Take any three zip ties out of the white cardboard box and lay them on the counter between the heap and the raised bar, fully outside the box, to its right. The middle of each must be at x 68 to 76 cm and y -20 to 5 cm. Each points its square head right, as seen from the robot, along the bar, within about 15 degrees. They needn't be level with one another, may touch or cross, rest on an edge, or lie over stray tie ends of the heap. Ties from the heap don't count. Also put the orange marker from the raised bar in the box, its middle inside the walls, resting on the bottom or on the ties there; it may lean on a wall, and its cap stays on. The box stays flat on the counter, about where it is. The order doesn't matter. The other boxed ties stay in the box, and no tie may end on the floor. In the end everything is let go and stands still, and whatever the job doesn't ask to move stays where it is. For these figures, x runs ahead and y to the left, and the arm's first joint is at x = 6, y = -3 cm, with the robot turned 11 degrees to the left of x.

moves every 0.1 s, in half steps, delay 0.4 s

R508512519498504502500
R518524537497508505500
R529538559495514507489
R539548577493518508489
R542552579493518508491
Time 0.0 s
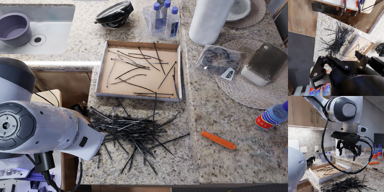C562 R463652304512595530468476592089e338563281

R544554581493518508492
R546554580493520508492
R548552582493520508494
R542534561495516507500
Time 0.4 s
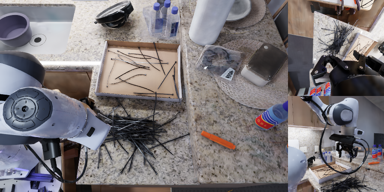C562 R466656311511596527474477594078e343560282

R544534562495516507492
R547534566495518505492
R551540577495520505494
R541532565497516505500
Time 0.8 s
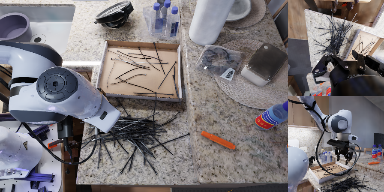C562 R469664321509597522483480596070e355555287

R543536568497516505493
R546540572497518505493
R550544581495520505493
R541536567497516505500
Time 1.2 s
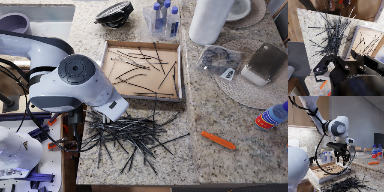C562 R474670330508598518491483598062e365553292

R543538568497516505492
R546540572495518505492
R550544579495520503494
R543536564495514503500
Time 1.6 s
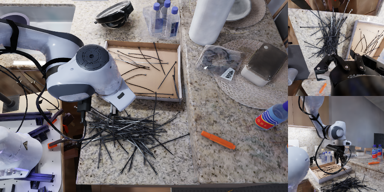C562 R478675338506599515499485599054e376552297

R545540566495514503493
R547542568492516502492
R553546576490518502492
R542536563492514502500
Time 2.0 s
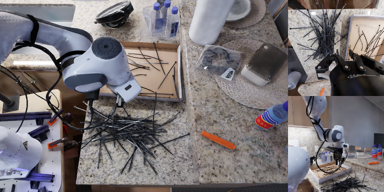C562 R482681348504599512507488599046e386553303

R543540566494514501493
R545542568492516502493
R548542571492516502494
R542536563492514502500
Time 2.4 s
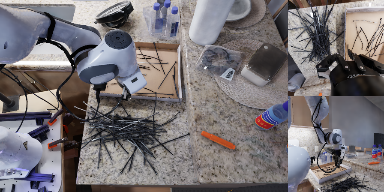C562 R486687356503600509515491599039e396555309

R537534557493512504492
R533528548493512504492
R530522543493510504492
R525518538494510501500
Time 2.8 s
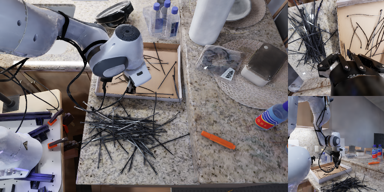C562 R490693365502600506522494597031e405559314

R521514530494508501500
R518510525494506501500
R516508519494506501500
R516506517494506501500
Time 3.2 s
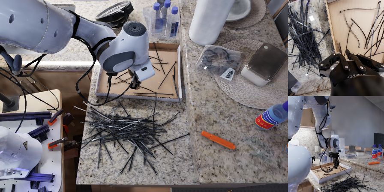C562 R494698372501600504527496596023e411564319

R516506517495506503500
R514506517493506504500
R513504514494504501500
R510500508494502501500
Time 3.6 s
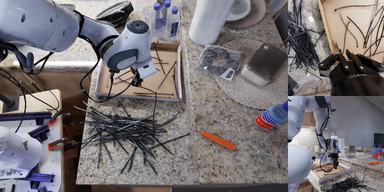C562 R496700375501600503530497595023e414566322

R509498502
R506496501
R506494499
R506496499
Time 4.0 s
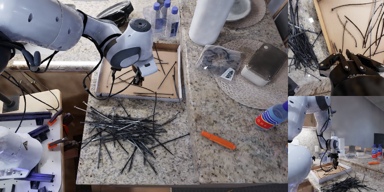C562 R497701378500600502531498595023e416568323

R506496499
R504498501
hold
hold
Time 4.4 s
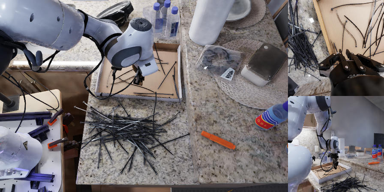C562 R497701378500600501532499595023e416568324

hold
hold
hold
hold
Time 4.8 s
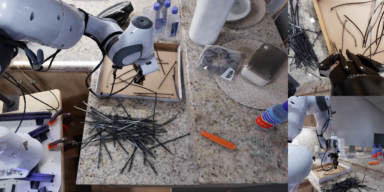C562 R498701378500600500532500595023e416568324

R500504500
R498510502
R499516504
R500520508
R502522510
R504520509
R506520511
R508520510
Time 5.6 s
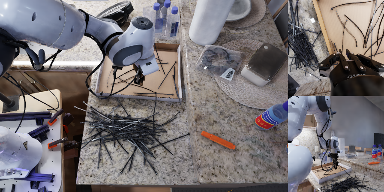C562 R497702378499600499532501595023e417569325

R508520510
R511522512503500495500
R511522512503500495500
R511520512503500495500
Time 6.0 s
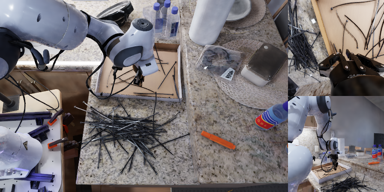C562 R496705379498600499532502595023e418570326

R508522510503500495500
R510522508503500495500
R510522506503500495500
R510522506503500495500
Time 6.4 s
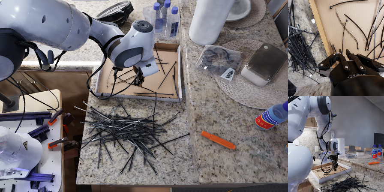C562 R497707379498600498532502595023e419572327

R510522506505500495500
R508522507505500495500
R508522507503500495500
R507522505
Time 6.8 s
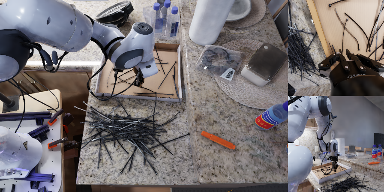C562 R497710380498600498532502595023e421573328

R508522507
R508522507503500495500
R508522507505502495500
R510520506505502495500
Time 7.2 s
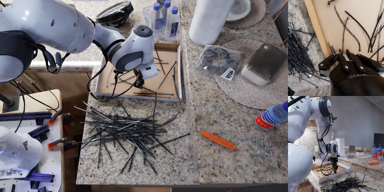C562 R497713380498600498532502595023e422574329

R510520506503500495500
R507526505
R500500500500500500500
hold
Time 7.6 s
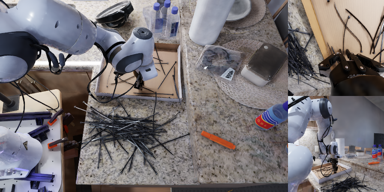C562 R497715380498600498532502595023e423575329

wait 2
R500506500
R500510500
R500510500500500500476
R500510500500500500476
R500510500500500500479
R498510498500500500490
R498510498
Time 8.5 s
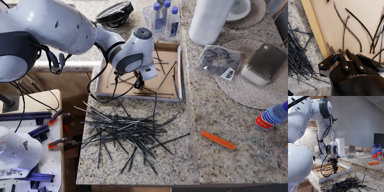C562 R497715380498600498532502595022e423575329

R498510498
R498510498
R498510498
R498510498
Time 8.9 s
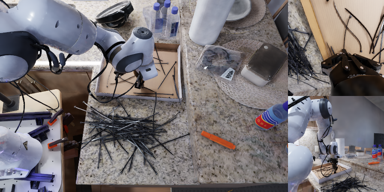C562 R497716380499600498532502595002e423576330

R498510498
R498510498
R498492498
R498476498
R498448498
R498420498
R498388498
R495366497
R491390498
R487424497
R485460497
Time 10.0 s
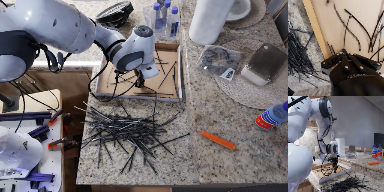C562 R498712380498600498532503595002e422574329

R485482495
R485490495
R487488495
R487488497
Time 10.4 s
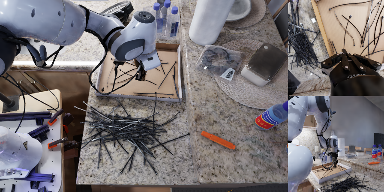C562 R499699380499600498532502595002e417569326

R489486498
R491488498
R494492499
R496496501
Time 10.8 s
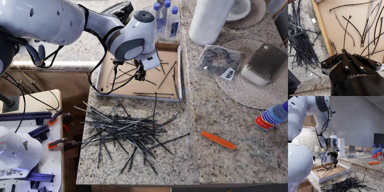C562 R498698380499600498532503595002e416569325

hold
hold
hold
hold
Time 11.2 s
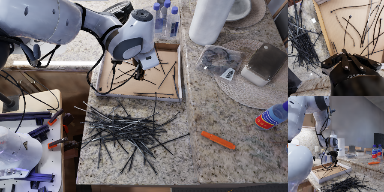C562 R497697380499600498532502595002e415568325

hold
hold
hold
hold
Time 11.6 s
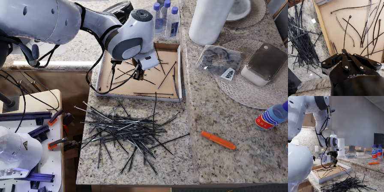C562 R497696380499600498532502595002e415567324

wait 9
R504500501
hold
hold
hold
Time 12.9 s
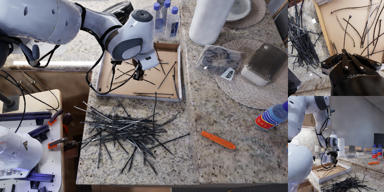C562 R496697380498600498532502595002e415567325

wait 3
R508496482500484498498
R517492466501468494498
R525490447500456492498
R531488436499450488498
R530486430499446486498
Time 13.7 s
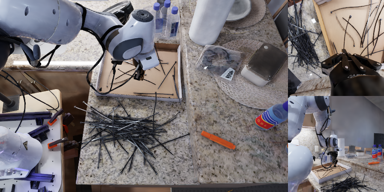C562 R497697380499600498531502595002e415568324

R525484427499446484498
R521482428497444484498
R519480428497444484498
R517480429497444484498
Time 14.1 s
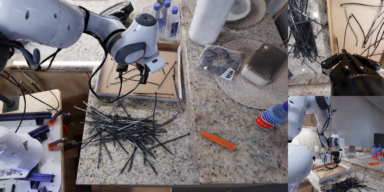C562 R502697374500600499511501599002e416567323

R515480429497444484498
R515482429494442483498
R516482431494442483498
R514482433492442483498
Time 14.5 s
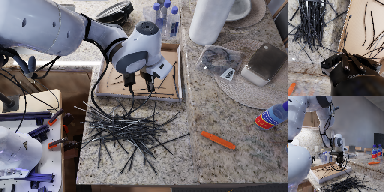C562 R507696365505600499484502599002e416566319

R515484435492444483498
R515484435492444483498
R515484435490442484498
R515484435490442484498
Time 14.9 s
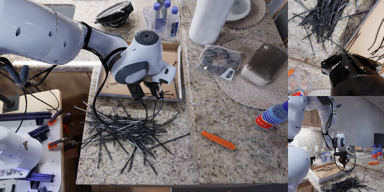C562 R512694355511599499457506590002e415565316

R513484438490442484498
R514484440488444484498
R512484442488444484498
R513484446488444484498
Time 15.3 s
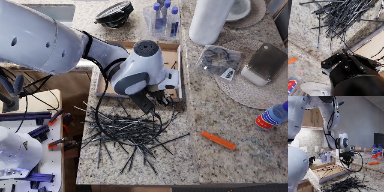C562 R517694345517599499435512575002e415564312

R513484446488442484498
R513484446486442485498
R515484446486444485498
R515486448484444485498
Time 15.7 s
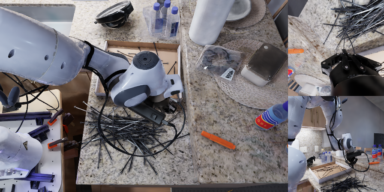C562 R522693336522597499418520554002e416564309

R516488450484444485498
R518494451484444485498
R518502453484444485498
R526516449487454486498
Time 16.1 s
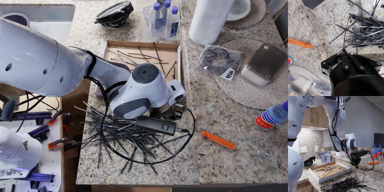C562 R526692326528596499408527528002e416563305

R533530444489462488498
R525528464494476491498
R531542473498484492498
R535550484500490492498
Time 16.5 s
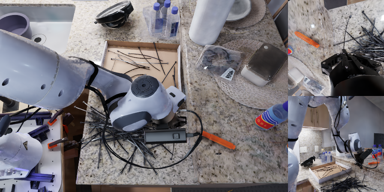C562 R530692316533595499405533501002e418564302

R536556488503492493498
R531544493503494493498
R527540494503494493498
R526532498502496491498
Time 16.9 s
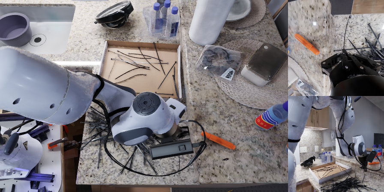C562 R533697308534594499407534489002e422567298

R523528501500496492498
R521526502501496494498
R517520502501496494498
R514516507501496494498
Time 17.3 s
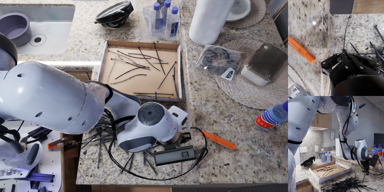C562 R536705305534594499407534488002e428572297

R512512508500496492498
R510512508500496492498
R508514510501496494498
R509512512501496494498
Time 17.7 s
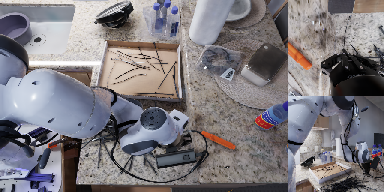C562 R538709304534594499407534488002e432575296

R509506512503498493514
R509500512503498493514
R508496510501498494512
R506494511500498492500
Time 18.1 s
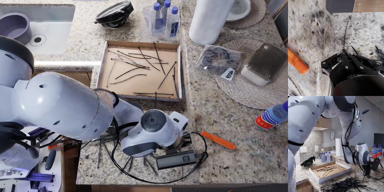C562 R538712303534594499407534488002e433576296

R506494511501498494500
R503496512
R500498508
R499498504
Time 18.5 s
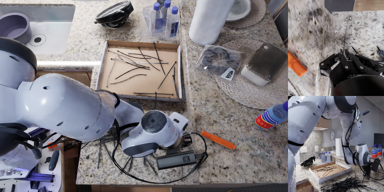C562 R539713303534594500407534487016e434577296

R497500503
R496500501
R496500501
R496500501
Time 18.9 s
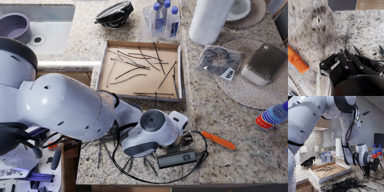C562 R540713304537593500408536486016e434577296

R496500501
R496500501
hold
hold
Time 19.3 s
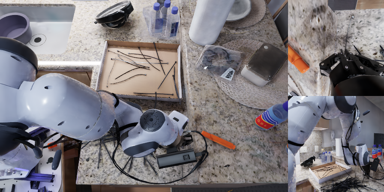C562 R540713305537593500408537487016e434577296

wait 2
R490474500
R484450499
R466414513505510503500
R450384523508520507500
R426378547511532514500
R408384569514542517500
R402418578514542517500
R403450582512538518500
R406476578512536518500
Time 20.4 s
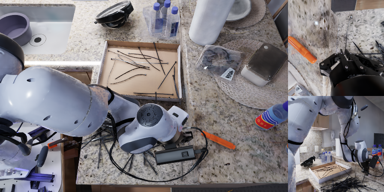C562 R538703307538593501408538493016e428572297

R431490550507526515500
R436494546507528513500
R439496548507530513500
R433496558507532515500
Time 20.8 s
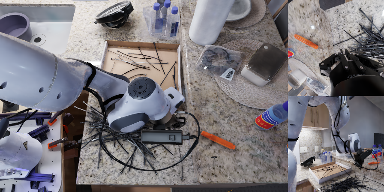C562 R527691320532595501406532513016e416563301

R444494545504524511500
R443492547504526511500
R439492550504528511500
R433492558505532513500
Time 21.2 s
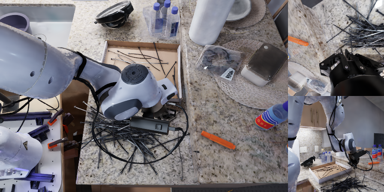C562 R519692329528596501407526527016e412561304

R446492544503524512500
R445490547503526512504
R442492552503528514500
R433492561505532513500
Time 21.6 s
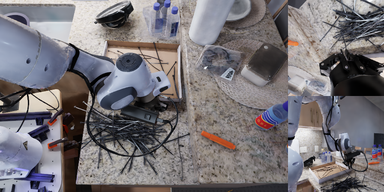C562 R512692338524597501411521540016e409560307

R445492549503524512500
R442492553503526512500
R438492554503530514500
R430494564505532515500
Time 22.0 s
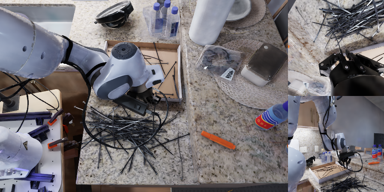C562 R505693347520598501416517552020e407559309

R444492551503524514500
R442494553503526512500
R440496556501530514500
R435500567503532514500
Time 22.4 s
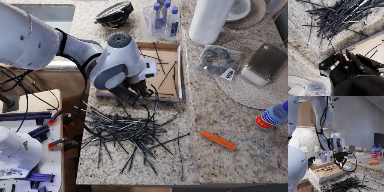C562 R498693356516599500423513563020e405559311

R446498555501524512500
R449502558501526514500
R447508558501528514500
R446514565501530516500
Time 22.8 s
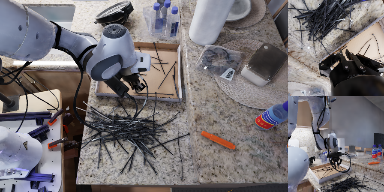C562 R490694364513599500432508573020e404559313

R455514559501524514500
R463518555501522514500
R469520548499522513500
R472520543499520513500
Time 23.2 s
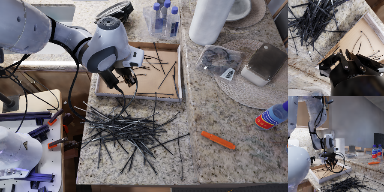C562 R482695373509600501442505581020e403559315

R476518540499516513500
R479514535499514513500
R482512530498512511500
R486510528498510511500
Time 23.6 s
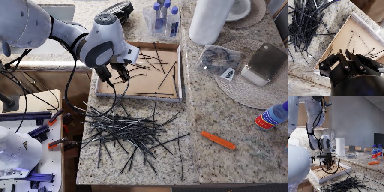C562 R476697379506600501451503587020e403560318

R485508526498508511500
R485508526498508511500
R483508526498508511500
R487506523498508511500
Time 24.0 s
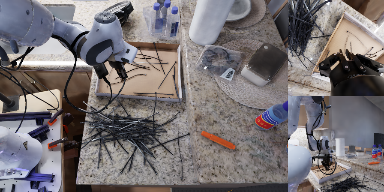C562 R474700383505600501456502590020e405561320

R488502519498506509500
R491500514500504508500
R492500512500502508500
R494498511500502508500
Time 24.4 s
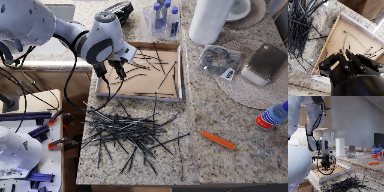C562 R472701385504600500459501591020e406561321

R494498511498502509500
R496500509499500506500
R498500509
R499502504
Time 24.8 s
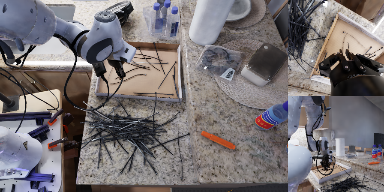C562 R472701386503600501461501592020e406562321

hold
hold
hold
hold
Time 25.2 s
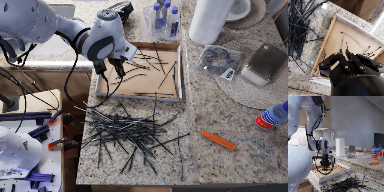C562 R471701387500600500462500593020e407562322

hold
R503516497
R506532499
R508548498
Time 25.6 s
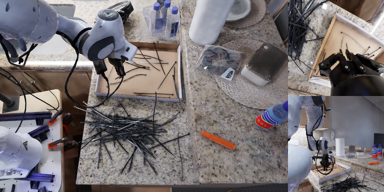C562 R471702387500600500461500592020e407562322

R513558501
R517560502
R519558504
R517548504501498494500
R515538503501498494500
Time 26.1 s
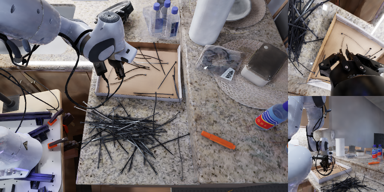C562 R470705387498600500461500592020e409564323

R515528503500498492500
R515522501500500492500
R513518501500500492500
R512518499500500492500
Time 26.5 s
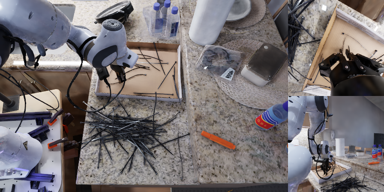C562 R470713387496600500462499592020e413567326

R510516500500500492500
R510518500500500492500
R510516500500502492480
R510516500501502494480
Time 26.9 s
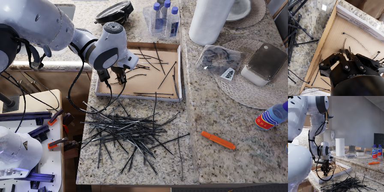C562 R470715387496600500461499592020e415568327

R508518500501502494483
R506516501501502494494
R506516501501502494500
R506516501501502494500
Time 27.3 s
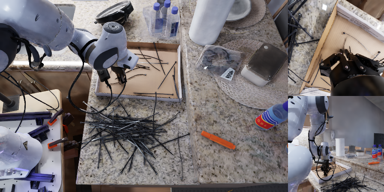C562 R471715387497600500461499592011e415568327

R506516501
R506516499
R504516499
R504516499
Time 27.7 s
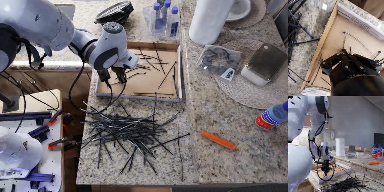C562 R471715387497600500461499592002e415568327

R504516499
R503496497
R501476496
R501448496
R501420496
R499390494
R492370491
R488396490
R487430488
R487464486
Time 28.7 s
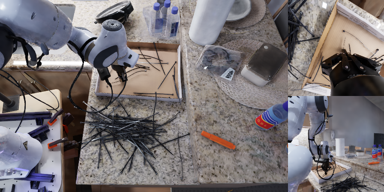C562 R473711388499600500461500592002e413567326

R485486487
R487494486
R492496490
R496494493
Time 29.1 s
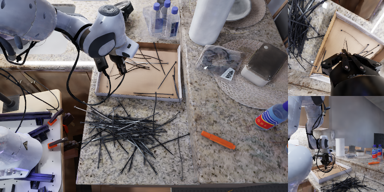C562 R473698388501600500462500592002e406562322

R500494498
R500494500
hold
hold
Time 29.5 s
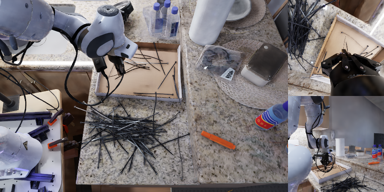C562 R471697387500600500461500592002e405561321

hold
hold
hold
R517500482500514498498
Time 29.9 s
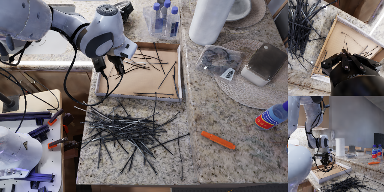C562 R471696387500600500461500592002e404560320

R533496464501528494498
R547492445500544492498
R557490434501554487498
R561488432503558485498
R561490434504558483498
R561490434504558483498
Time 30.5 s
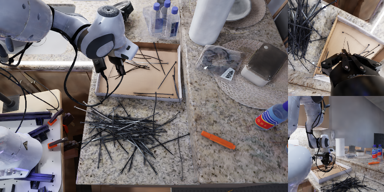C562 R473696384500600500467500595002e404560319

R561492432504556483498
R563492431504556483498
R565492431504556483498
R565492431504556481498
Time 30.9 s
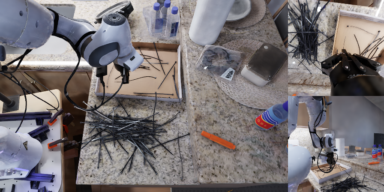C562 R481695374504600500495500600002e403559317

R565492433506556480498
R563494433506556482498
R563494433508556482498
R565494433508556482498
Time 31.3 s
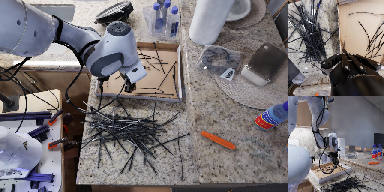C562 R490693363509600501523497597002e403559314

R565494433508556482498
R565496433511556483498
R565498433511556483498
R565500433513556483498
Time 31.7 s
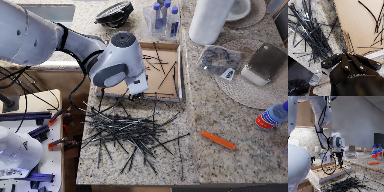C562 R499692353515599501549492587002e404558312

R566502435513556483498
R568506436515554484498
R568508438515554484498
R571508440517556486498
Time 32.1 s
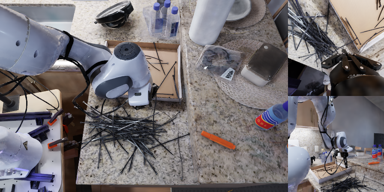C562 R507690342522598501570484569002e405558310

R575508439517556486498
R579512440517556486498
R583514439517556484498
R585528439514546487498
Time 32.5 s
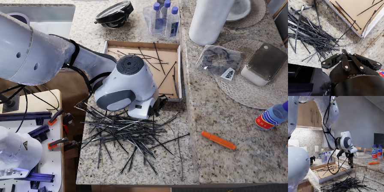C562 R514689331528596501585475547002e407559308

R587540438512536489498
R575540451506524490498
R571556460503514493498
R565568472501506494498
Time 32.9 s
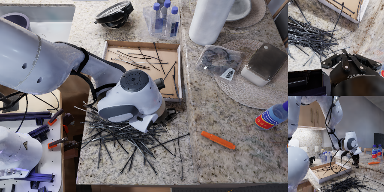C562 R522689321533594501592468520002e410560307

R561572479
R552560485
R549556489
R543548493
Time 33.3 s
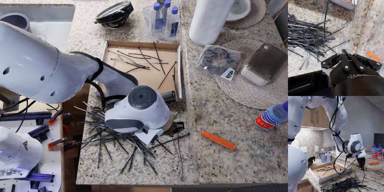C562 R529694312535594500593465506002e417564307

R542544495499498494498
R538542496
R536538496
R533534499
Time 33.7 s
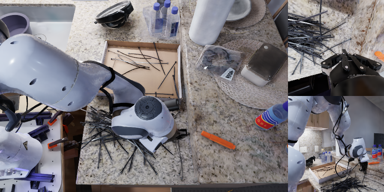C562 R532702308535594500594465505002e424569307

R529532502
R528530504
R526530505
R525528503
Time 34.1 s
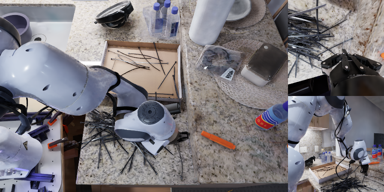C562 R534706307535594500594465505002e428572306

R525524503499498494514
R525518503499498494514
R525514503499498494512
R523512503
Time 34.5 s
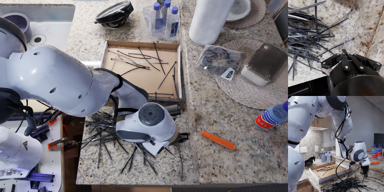C562 R535709307535594500594465506002e429573306

R523510503
R519512502
R513510501
R508506500
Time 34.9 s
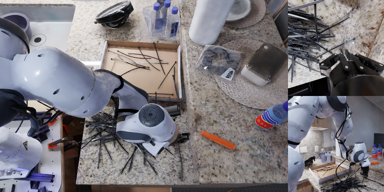C562 R535711307535594500593465506016e431574306

hold
hold
R498496500
R496496501
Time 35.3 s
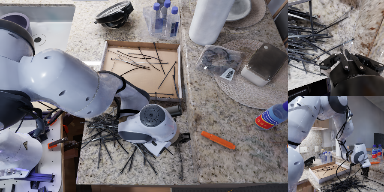C562 R537712307537593500593463507016e432576307

R496496501
R496496501
R496496501
R496496501
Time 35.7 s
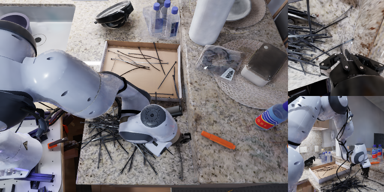C562 R538712307538593500592462507016e433577307

R496496501
R496496501
R496496501
R496496501
R496498501
R494498499
R494500499
R494500499
R494502499
R494500499
R496500499
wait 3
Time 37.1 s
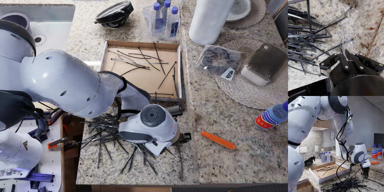C562 R538712307538593500592462507016e433576307

hold
R492478500
R484454499
R471426508497490503500
R463406516493480506500
R453402531488468509500
R447404538482460510500
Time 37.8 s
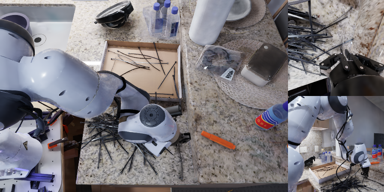C562 R538711307538593500592462507016e431575307

R443426549479454509500
R441446558479452509500
R454470541483466506500
R456486544483466506500
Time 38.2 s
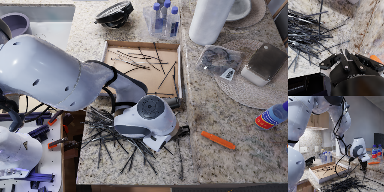C562 R534699311535594502592465517016e423568306

R457496548483462508500
R469500537485468505500
R467500548485466505500
R465500555485462505500
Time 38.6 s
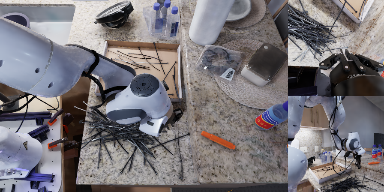C562 R526690321531595502587471539016e414562307

R471500545487468505500
R469500554487466505500
R466502559487462505500
R473502547489468504500
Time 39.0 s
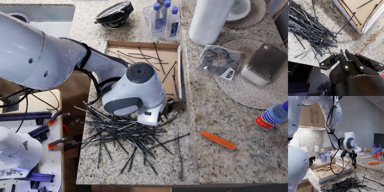C562 R520690329527596502580476555016e411561309

R469502554489466504500
R465502557487460505500
R473500545489468504500
R470500551489466504500
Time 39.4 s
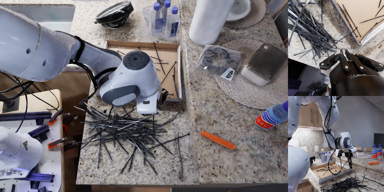C562 R514691338524597502569482570016e409560310

R468500558489460504500
R477500546490468502500
R475502555488464503504
R472502559489460504500
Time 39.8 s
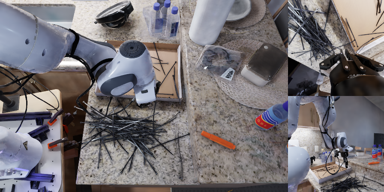C562 R508691347520598502557487581016e408560312

R480500547490468502500
R479500556491466504500
R479500562491460504500
R489498552490468502500
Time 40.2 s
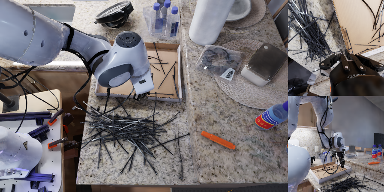C562 R502692356516599502541491591018e406560313

R486500560491466504500
R484504567491460504500
R491504555492468502500
R489512564493464504500
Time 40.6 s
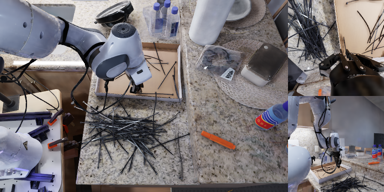C562 R496692365513599502524495597020e405560315

R486518568493460506500
R494518559493468504500
R492524567495466503500
R489528574495462505500
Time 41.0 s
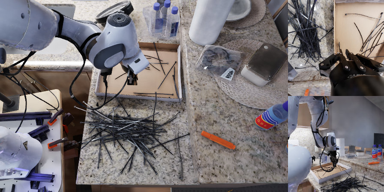C562 R490691373510600502506498600020e404560317

R497526560495468505500
R496530564495468505500
R497532562497468505500
R497534562497470505500
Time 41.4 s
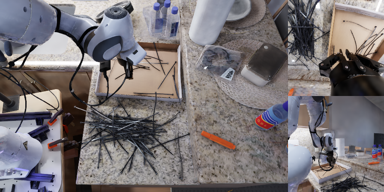C562 R484693381507600501488499599020e405561319

R504528548497478503500
R507528543497482503500
R510526539498484500500
R510524537498484500500
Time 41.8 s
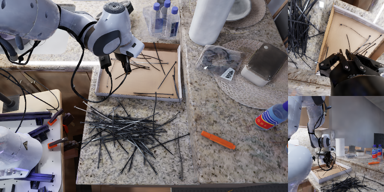C562 R480695389503600501471500596020e407562322

R510524535498486500500
R511522532498488500500
R513522530498488500500
R515522530498490500500
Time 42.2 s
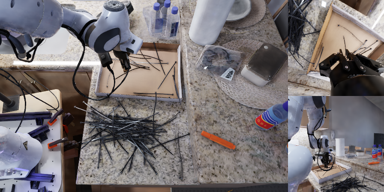C562 R477698394501600501461499592020e409564324

R514522528498490498500
R516520525498492498500
R517516521498494498500
R520514518
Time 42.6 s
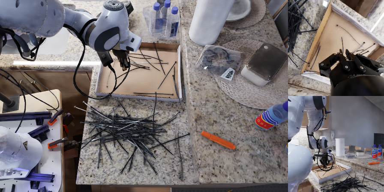C562 R475699397500600501455499589020e410565325

R522512516
R523512513
R521512512
R519512510
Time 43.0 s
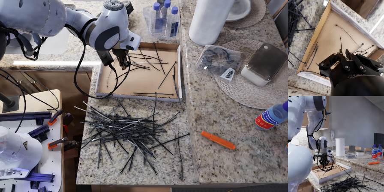C562 R474701399499600501452498588020e411566326

R514510507
R509506504
R504502501
hold
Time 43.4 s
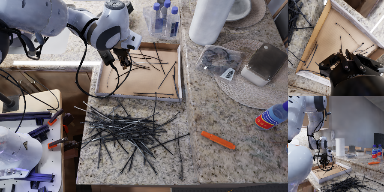C562 R475701400499600501451499587020e412567327

R501496496
R499496496
R499496494
R499496496
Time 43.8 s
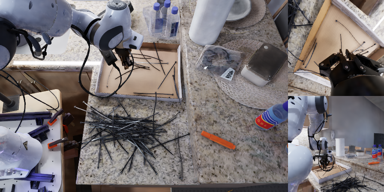C562 R477703401499600500450499587020e414568328

R497496497
R497496497
R497496497
R497496497
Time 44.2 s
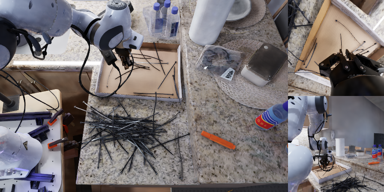C562 R477703401500600500451500587020e414568328

R497496497
R497496497
R497498497
R497500497
R497502497
R497502497
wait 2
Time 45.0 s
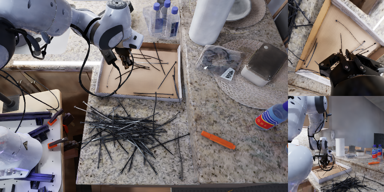C562 R477702401500600500451500587020e413568328

hold
hold
hold
R505530503500502500500
R507560505500504500500
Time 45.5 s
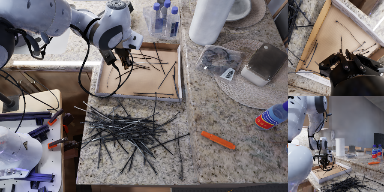C562 R477702400500600500451500587020e413568328

R510564506
R511570512
R511564514
R512554516
R512546518
R512538518
R512534518
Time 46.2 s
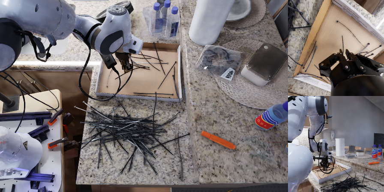C562 R476709399499600499452501588020e415570330

R512530516
R512528516
R512526516
R512524516
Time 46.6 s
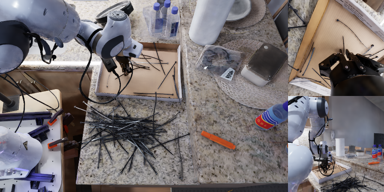C562 R476714399499600499452501588020e417573332

R512522516503502497480
R512520516503502497480
R511520514502502500483
R511520512502500500494
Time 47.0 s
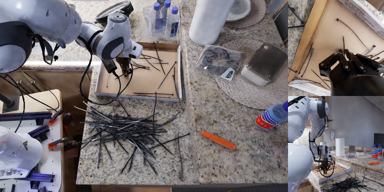C562 R476715398499600499452501588020e418573332

R511520512
R511520512
R509520512
R508520510
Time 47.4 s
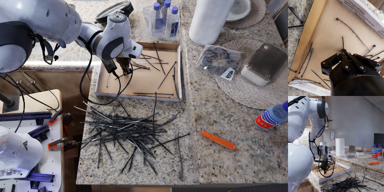C562 R476715399499600499453501588003e418573332

R508520510
R508520510
R508520510
R506498509
R506478509
R506450507
R504424507
R498394502
R494374499
R487400499
R483432498
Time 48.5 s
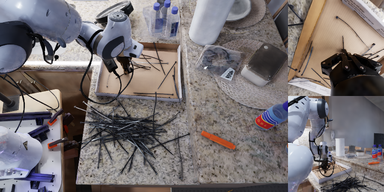C562 R478714400501600500453501588003e417573332

R481466498502498508496
R481488496502498508496
R481496496502498508496
R481494496502498508496
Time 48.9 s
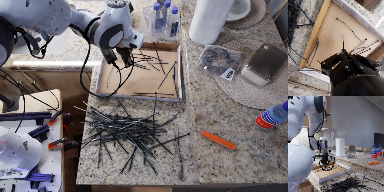C562 R480700400503600499454502589003e412568329

R485494497501496506496
R491492496
R495492495
R497494497
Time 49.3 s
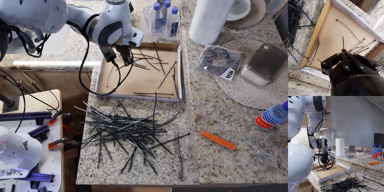C562 R479698401502600500454501589003e411567328

R498496498
hold
hold
hold
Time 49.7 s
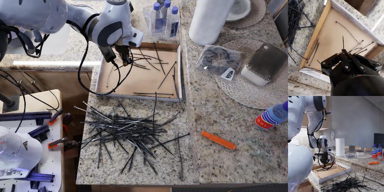C562 R477697400500600500453500588003e411566327

hold
hold
R514498481500514498497
R528494459499528496497
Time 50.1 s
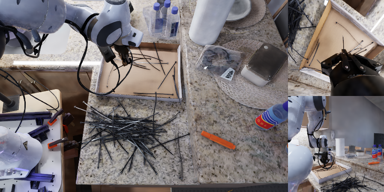C562 R477697400500600500453500588003e410566326

R543490435500542492497
R553488421501552487497
R541490442502540489497
R539490443503542487497
R543490442505546487497
R533494456504536489497
R540494448505538487497
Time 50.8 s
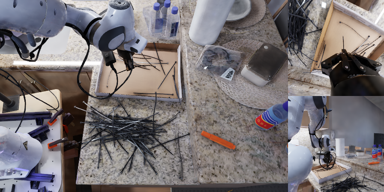C562 R483696391502600499469501595003e410565324

R547492441505544487497
R537494455505536487497
R542492446505540487497
R547492441505544485497
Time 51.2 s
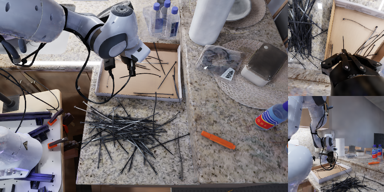C562 R488695383505600499487501599003e408563321

R537494455505534487497
R543494446505538487497
R548494438505544487497
R539494453505534487497
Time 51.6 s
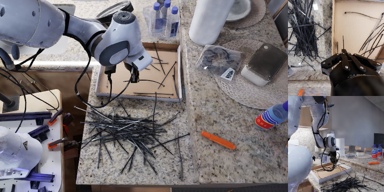C562 R493694374509600500506500600003e408562319

R543494446505538487497
R548494438507542484497
R539494453505534487497
R543494444505536487497
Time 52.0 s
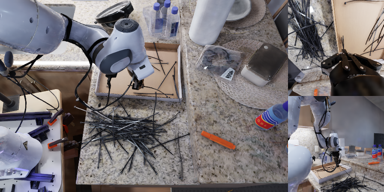C562 R498693366512599500525497597003e407561317

R548494438507542486497
R539494455505534487497
R543494446507536486497
R549494440509542486497
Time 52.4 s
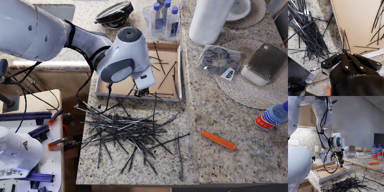C562 R504692358516599500542493590003e407561315

R539496453508532488497
R543496446510536488497
R549496442512542487497
R540498457510534488497
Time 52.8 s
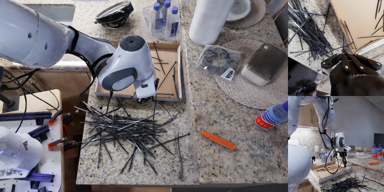C562 R509691349520598500557488581003e408560313

R544498449512538487497
R549500444514542487497
R542502458510534490497
R548504449512538489497
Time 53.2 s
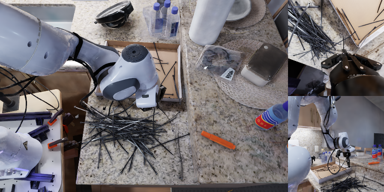C562 R515690340525597500570482569003e409560312

R555506443514542487497
R548508457510534488497
R554512447512536487497
R560516444514542487497
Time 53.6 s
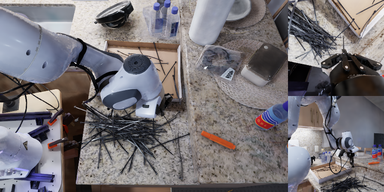C562 R519689332528596501580476554003e409560310

R568528436512538489497
R575538429508532490497
R572538444507522492497
R570556456503512493497
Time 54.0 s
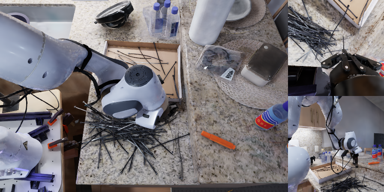C562 R524689324532595501588470538003e411561309

R565568470501504494497
R562572476
R554560486
R549554489
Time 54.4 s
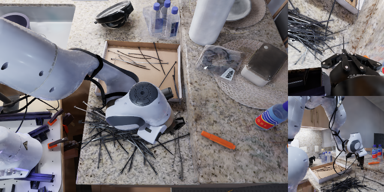C562 R529692313535594501592466521003e416564308

R546546494
R542542495
R540540495
R536536496
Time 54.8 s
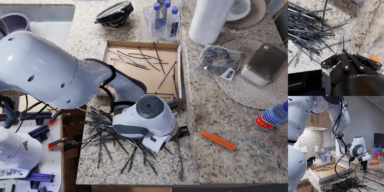C562 R534700308535594500592466520003e423568307

R533532499
R531530501
R529530504
R528530504
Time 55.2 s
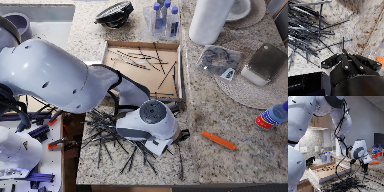C562 R536705307535594501592466520003e427572307

R528528504
R527522502499498494514
R527516502499498494513
R527512502499498494512
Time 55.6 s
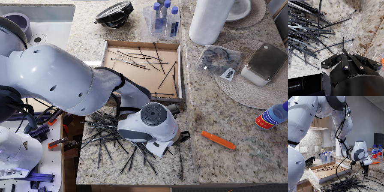C562 R536708307535594501592466520003e430573307

R525510503
R525510503
R521512504
R515510503
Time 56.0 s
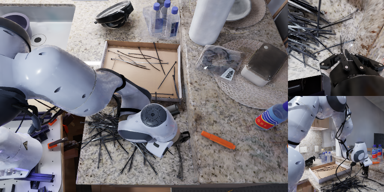C562 R536710307535594500592465520015e431575307

R508506500
R504502499
hold
R498496500
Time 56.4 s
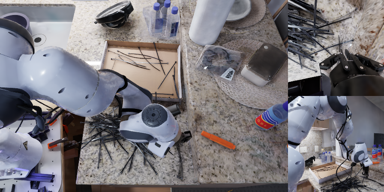C562 R539711307537593500591464521016e432576307

R496496501
R496496501
R496496501
R496496501
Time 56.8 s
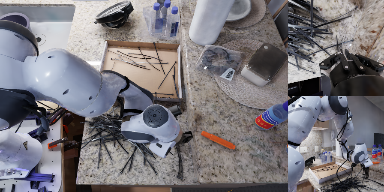C562 R540712307538593500591463521016e433577308

R496496501
R496496501
R496496501
R496496501
R496496501
R496498501
R494498501
R494500501
R494500501
R494502499
R494502499
R496500501
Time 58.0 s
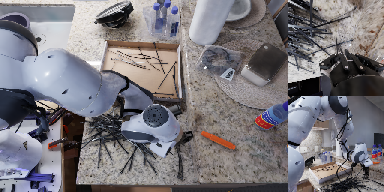C562 R540711307538593500590463521016e433577308

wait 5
R492480500
R485458499
R479422496498498502500
R472396494497494503500
R475384489489482506507
R479382486483468508507
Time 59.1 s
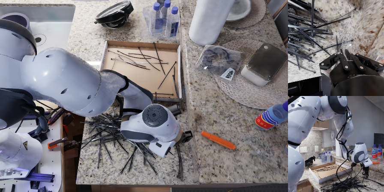C562 R540711307538593500590463521016e432576308

R488388482477460509510
R496396480475456509505
R520408479475454509510
R544416478475454509506
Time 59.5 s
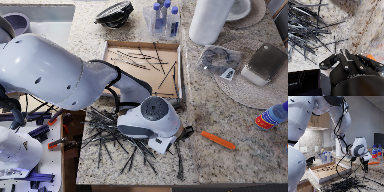C562 R538697308536593501590465526020e424569307

R575434478475454509510
R597452475473454510505
R586478473479466507500
R598498473479468507506
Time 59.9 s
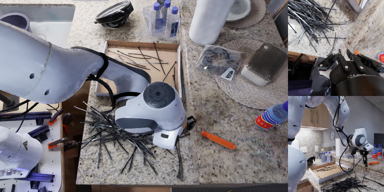C562 R536681308532595500583472548031e415563305

R609512474477464507506
R595514477481472506506
R602514478481470506506
R598514479481470506505
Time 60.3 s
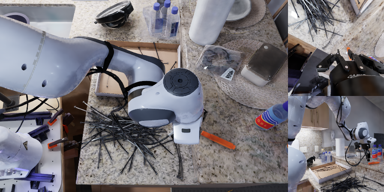C562 R544671307528596499572480566038e417564305

R597510477481472506500
R579512479485480505500
R573512478487482505505
R567512477488484503505
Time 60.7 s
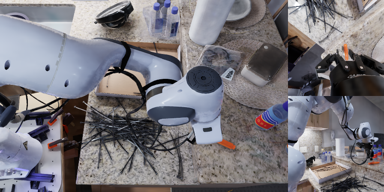C562 R553671306525597497561486578047e424569306

R563510478488484503500
R558512477488486503500
R555512478488488503500
R551512479488490503500
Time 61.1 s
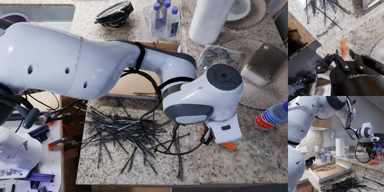C562 R561671306523597496552492585052e431575306

R551512479490490502500
R549512479490490500500
R544512478490492500500
R536514478490496500500
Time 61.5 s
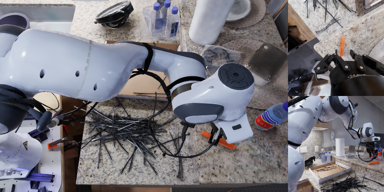C562 R565670306521598495546494588054e435579306

R530514479492498500500
R526514480492500500500
R524512478492500500500
R524512478492500500500
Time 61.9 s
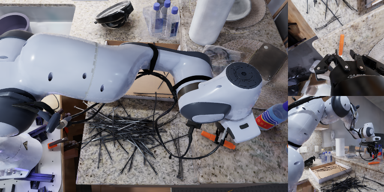C562 R568670306521598495543496590054e437582306

R523510483
R518506490
R511500496
R504496501
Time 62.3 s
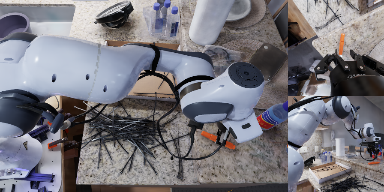C562 R569671305520598493542498591054e439583306

R500494502
R497496503
R496498501
R494500501
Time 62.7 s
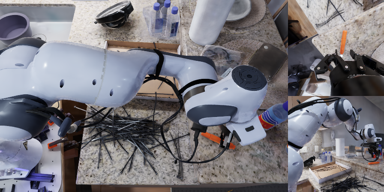C562 R572672303520597491541500591054e441586306

R494500501
R494500501
R494500501
R494500499
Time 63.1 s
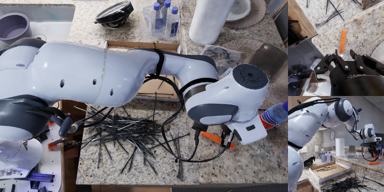C562 R573672303521597491542499591054e441586306

R494500499
R494500499
R494500499
R494500501
R496498501
R496498501
R498496500
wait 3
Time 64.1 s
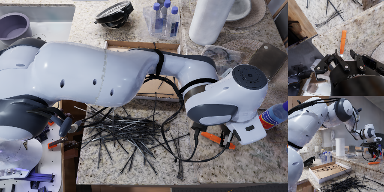C562 R572672303520597491542499591054e441586306

hold
hold
R505526503
R507550505498502500500
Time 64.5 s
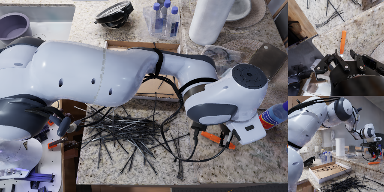C562 R572672303520598491542499591054e441586306

R510568506
R516578507498504498500
R517574504
R518566500
R518542498499502496460
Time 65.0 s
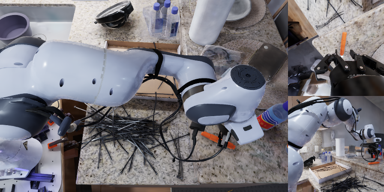C562 R570674304519598491542500591054e441586306

R520524496499502494460
R519510494499500494460
R517506494499500496460
R515506495499500496470
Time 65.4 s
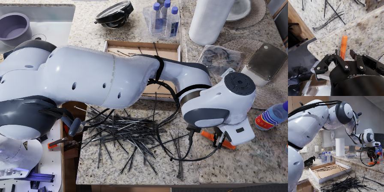C562 R570684305518598491543501590053e443589307

R515506495499500496478
R515506495499500496478
R512506497500500498479
R508506498
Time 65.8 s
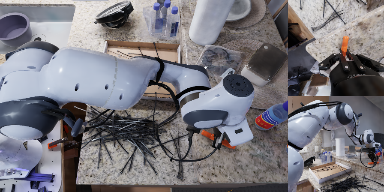C562 R570686305518598491544501590021e443590307

R506506501
R506506501
R506506501
R502492502
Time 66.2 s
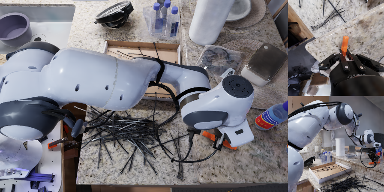C562 R572686304520598490544500590021e443590307

R498476502
R485446507
R474418512
R472424510
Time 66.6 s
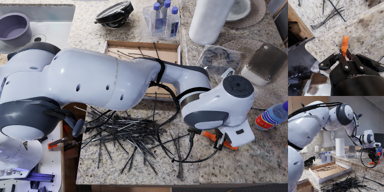C562 R572686304520597490544500590021e444590307

R467438507
R468460503
R467476501501502506490
R469484499501502506490
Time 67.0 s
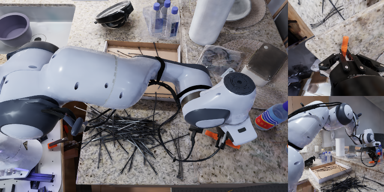C562 R573682305522597490543500590021e443590307

R469484500501502506490
R472484502
R478484503
R484490501
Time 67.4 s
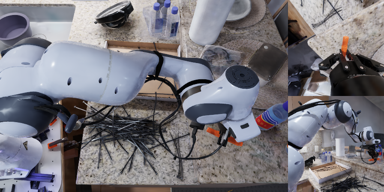C562 R573677305522597490543500590021e442587307

R492496502
hold
R504506501
R506504501
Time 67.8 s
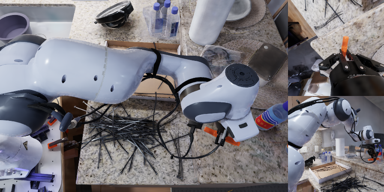C562 R570675305520597490544500590021e440585307

R508502500
R508502500
R508502500
R508502500
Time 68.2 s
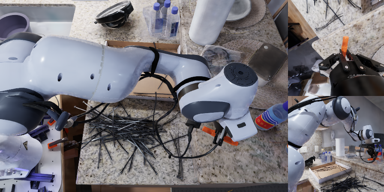C562 R568675305519598490544500590021e439584307

R508502500
R508502500
R508502500
R508502500
R508502500
R508502500
R506500501
R506500501
R504500499
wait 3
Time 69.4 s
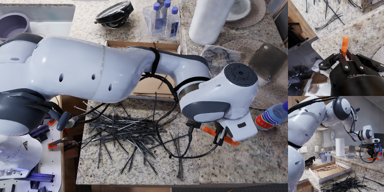C562 R569675306520598490544500590021e440584307

hold
R483500518
R467500536
R447502557
R425502571
R413496572
R404492568
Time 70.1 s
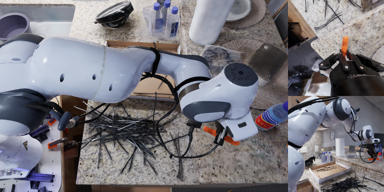C562 R570675306520597490544500590021e439584308

R401490562
R398490559
R414492537
R414494537
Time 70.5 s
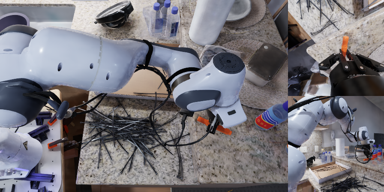C562 R565677317521597491544499590021e436582311

R413496541
R409498550
R423496539
R421498542
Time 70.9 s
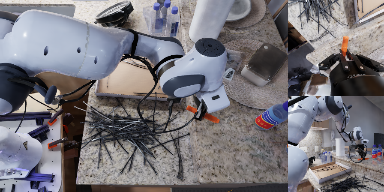C562 R555677328520598492544499590021e431576314

R417500542
R411502550
R424500537
R423502539
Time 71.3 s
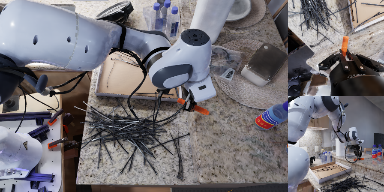C562 R547678336520598491544499590021e426572316

R421506542
R414510549
R426506538
R425508541
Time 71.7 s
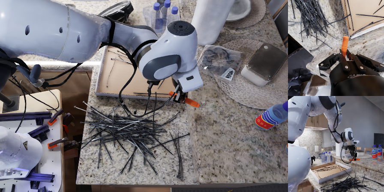C562 R540679345520598491545499589021e422570318

R423510543
R415514551
R428510538
R425512543
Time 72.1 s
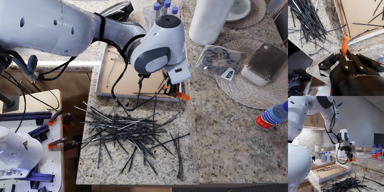C562 R532681353520598491545499589021e418568320

R425514543
R419520550
R430514538
R429516540
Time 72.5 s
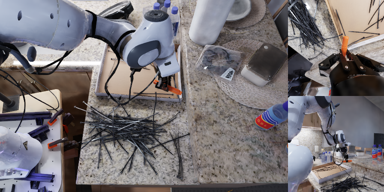C562 R524684361520598491545500589021e416567322

R427516542
R421520550
R432514537
R434524537
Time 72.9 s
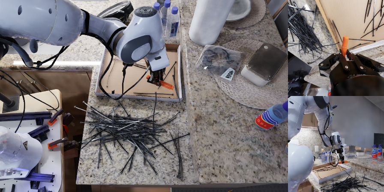C562 R517688369520598491545500589021e414567324

R436532536
R435540539
R436560536
R445570530
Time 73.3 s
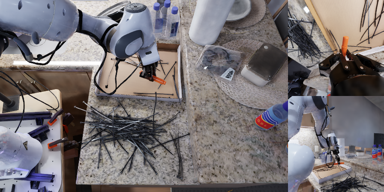C562 R509691377520598491545500589021e412567327

R455572520
R467552509
R476544503
R480536500
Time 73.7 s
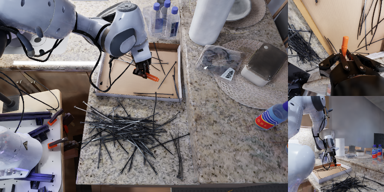C562 R502697384520598491545499589021e412568330

R480532500
R480530500
R482524500
R483520498
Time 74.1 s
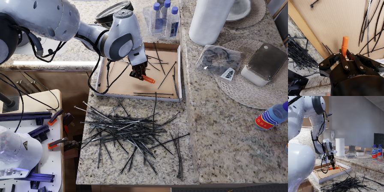C562 R499706387520598491545500589021e414571334

R485518497
R487518497
R487520497
R487518497
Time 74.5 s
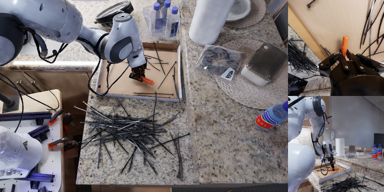C562 R498710387520598491545499589021e415573335

R489512496498496498521
R489506496498496498521
R491502496498496498521
R490500494498498498512
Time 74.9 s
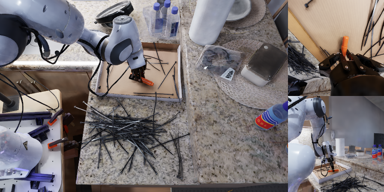C562 R497712387519598491545499589021e416574336

R489500494
R489500494
R489500494
R492500493
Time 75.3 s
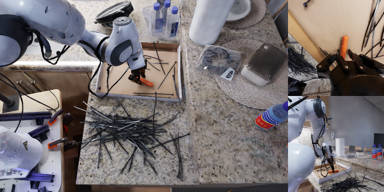C562 R497714388520598491545499589040e416575337

R495498495
R497496495
R499494496
R498494498
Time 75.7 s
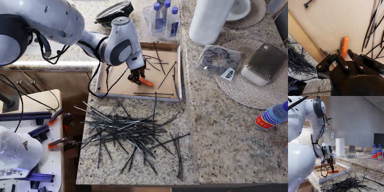C562 R496714388520597490544500590041e416575337

R498494500
R498496500
hold
hold
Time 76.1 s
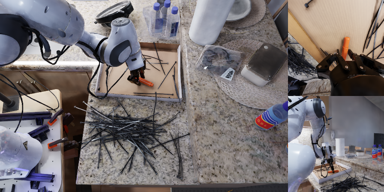C562 R496714387520597490544500590041e416575337

R500478500498500500505
R500456500498500500505
R491422498498500500522
R482394494498500502518
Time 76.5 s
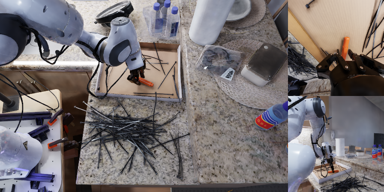C562 R496714387520597490544500590041e415574336

R467374491497498503540
R455362489497498505530
R459400488497498505522
R467442491497496507511
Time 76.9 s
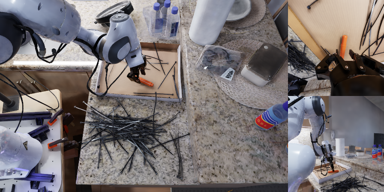C562 R497708388522597491544498590054e413571334

R477482491497496507500
R484504493497496507500
R489510496497496507500
R494506499497496507500
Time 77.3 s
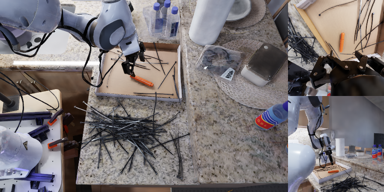C562 R494689388523597491545498589088e405564327

R497504503499498506500
R499502504
R501500506
R503500505
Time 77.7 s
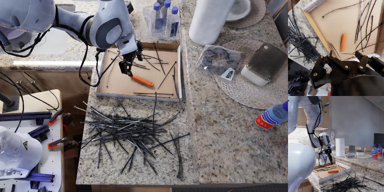C562 R491688386522597490544499590089e403562325

R505498505
R507500505
R507502503
R504504501
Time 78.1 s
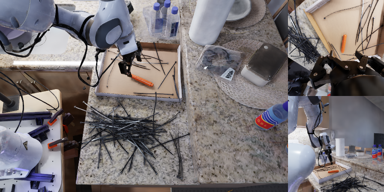C562 R490689386520597490544500590089e403562325

R502504502
hold
hold
hold
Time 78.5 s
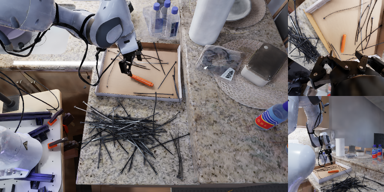C562 R491688386520598490544500590089e404562326

hold
hold
hold
hold
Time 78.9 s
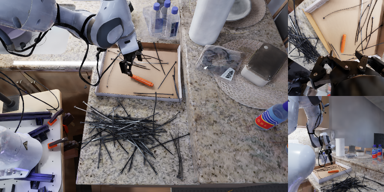C562 R491689387520598490544500590089e404563326

hold
hold
hold
hold
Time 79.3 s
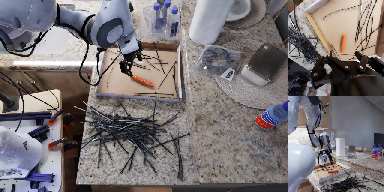C562 R491689387520598490544500590089e404563326

hold
hold
hold
hold
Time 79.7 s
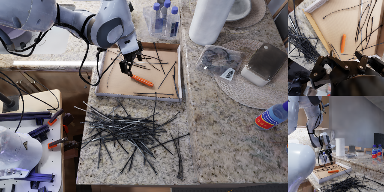C562 R491689387520598490544500590089e404563326

done
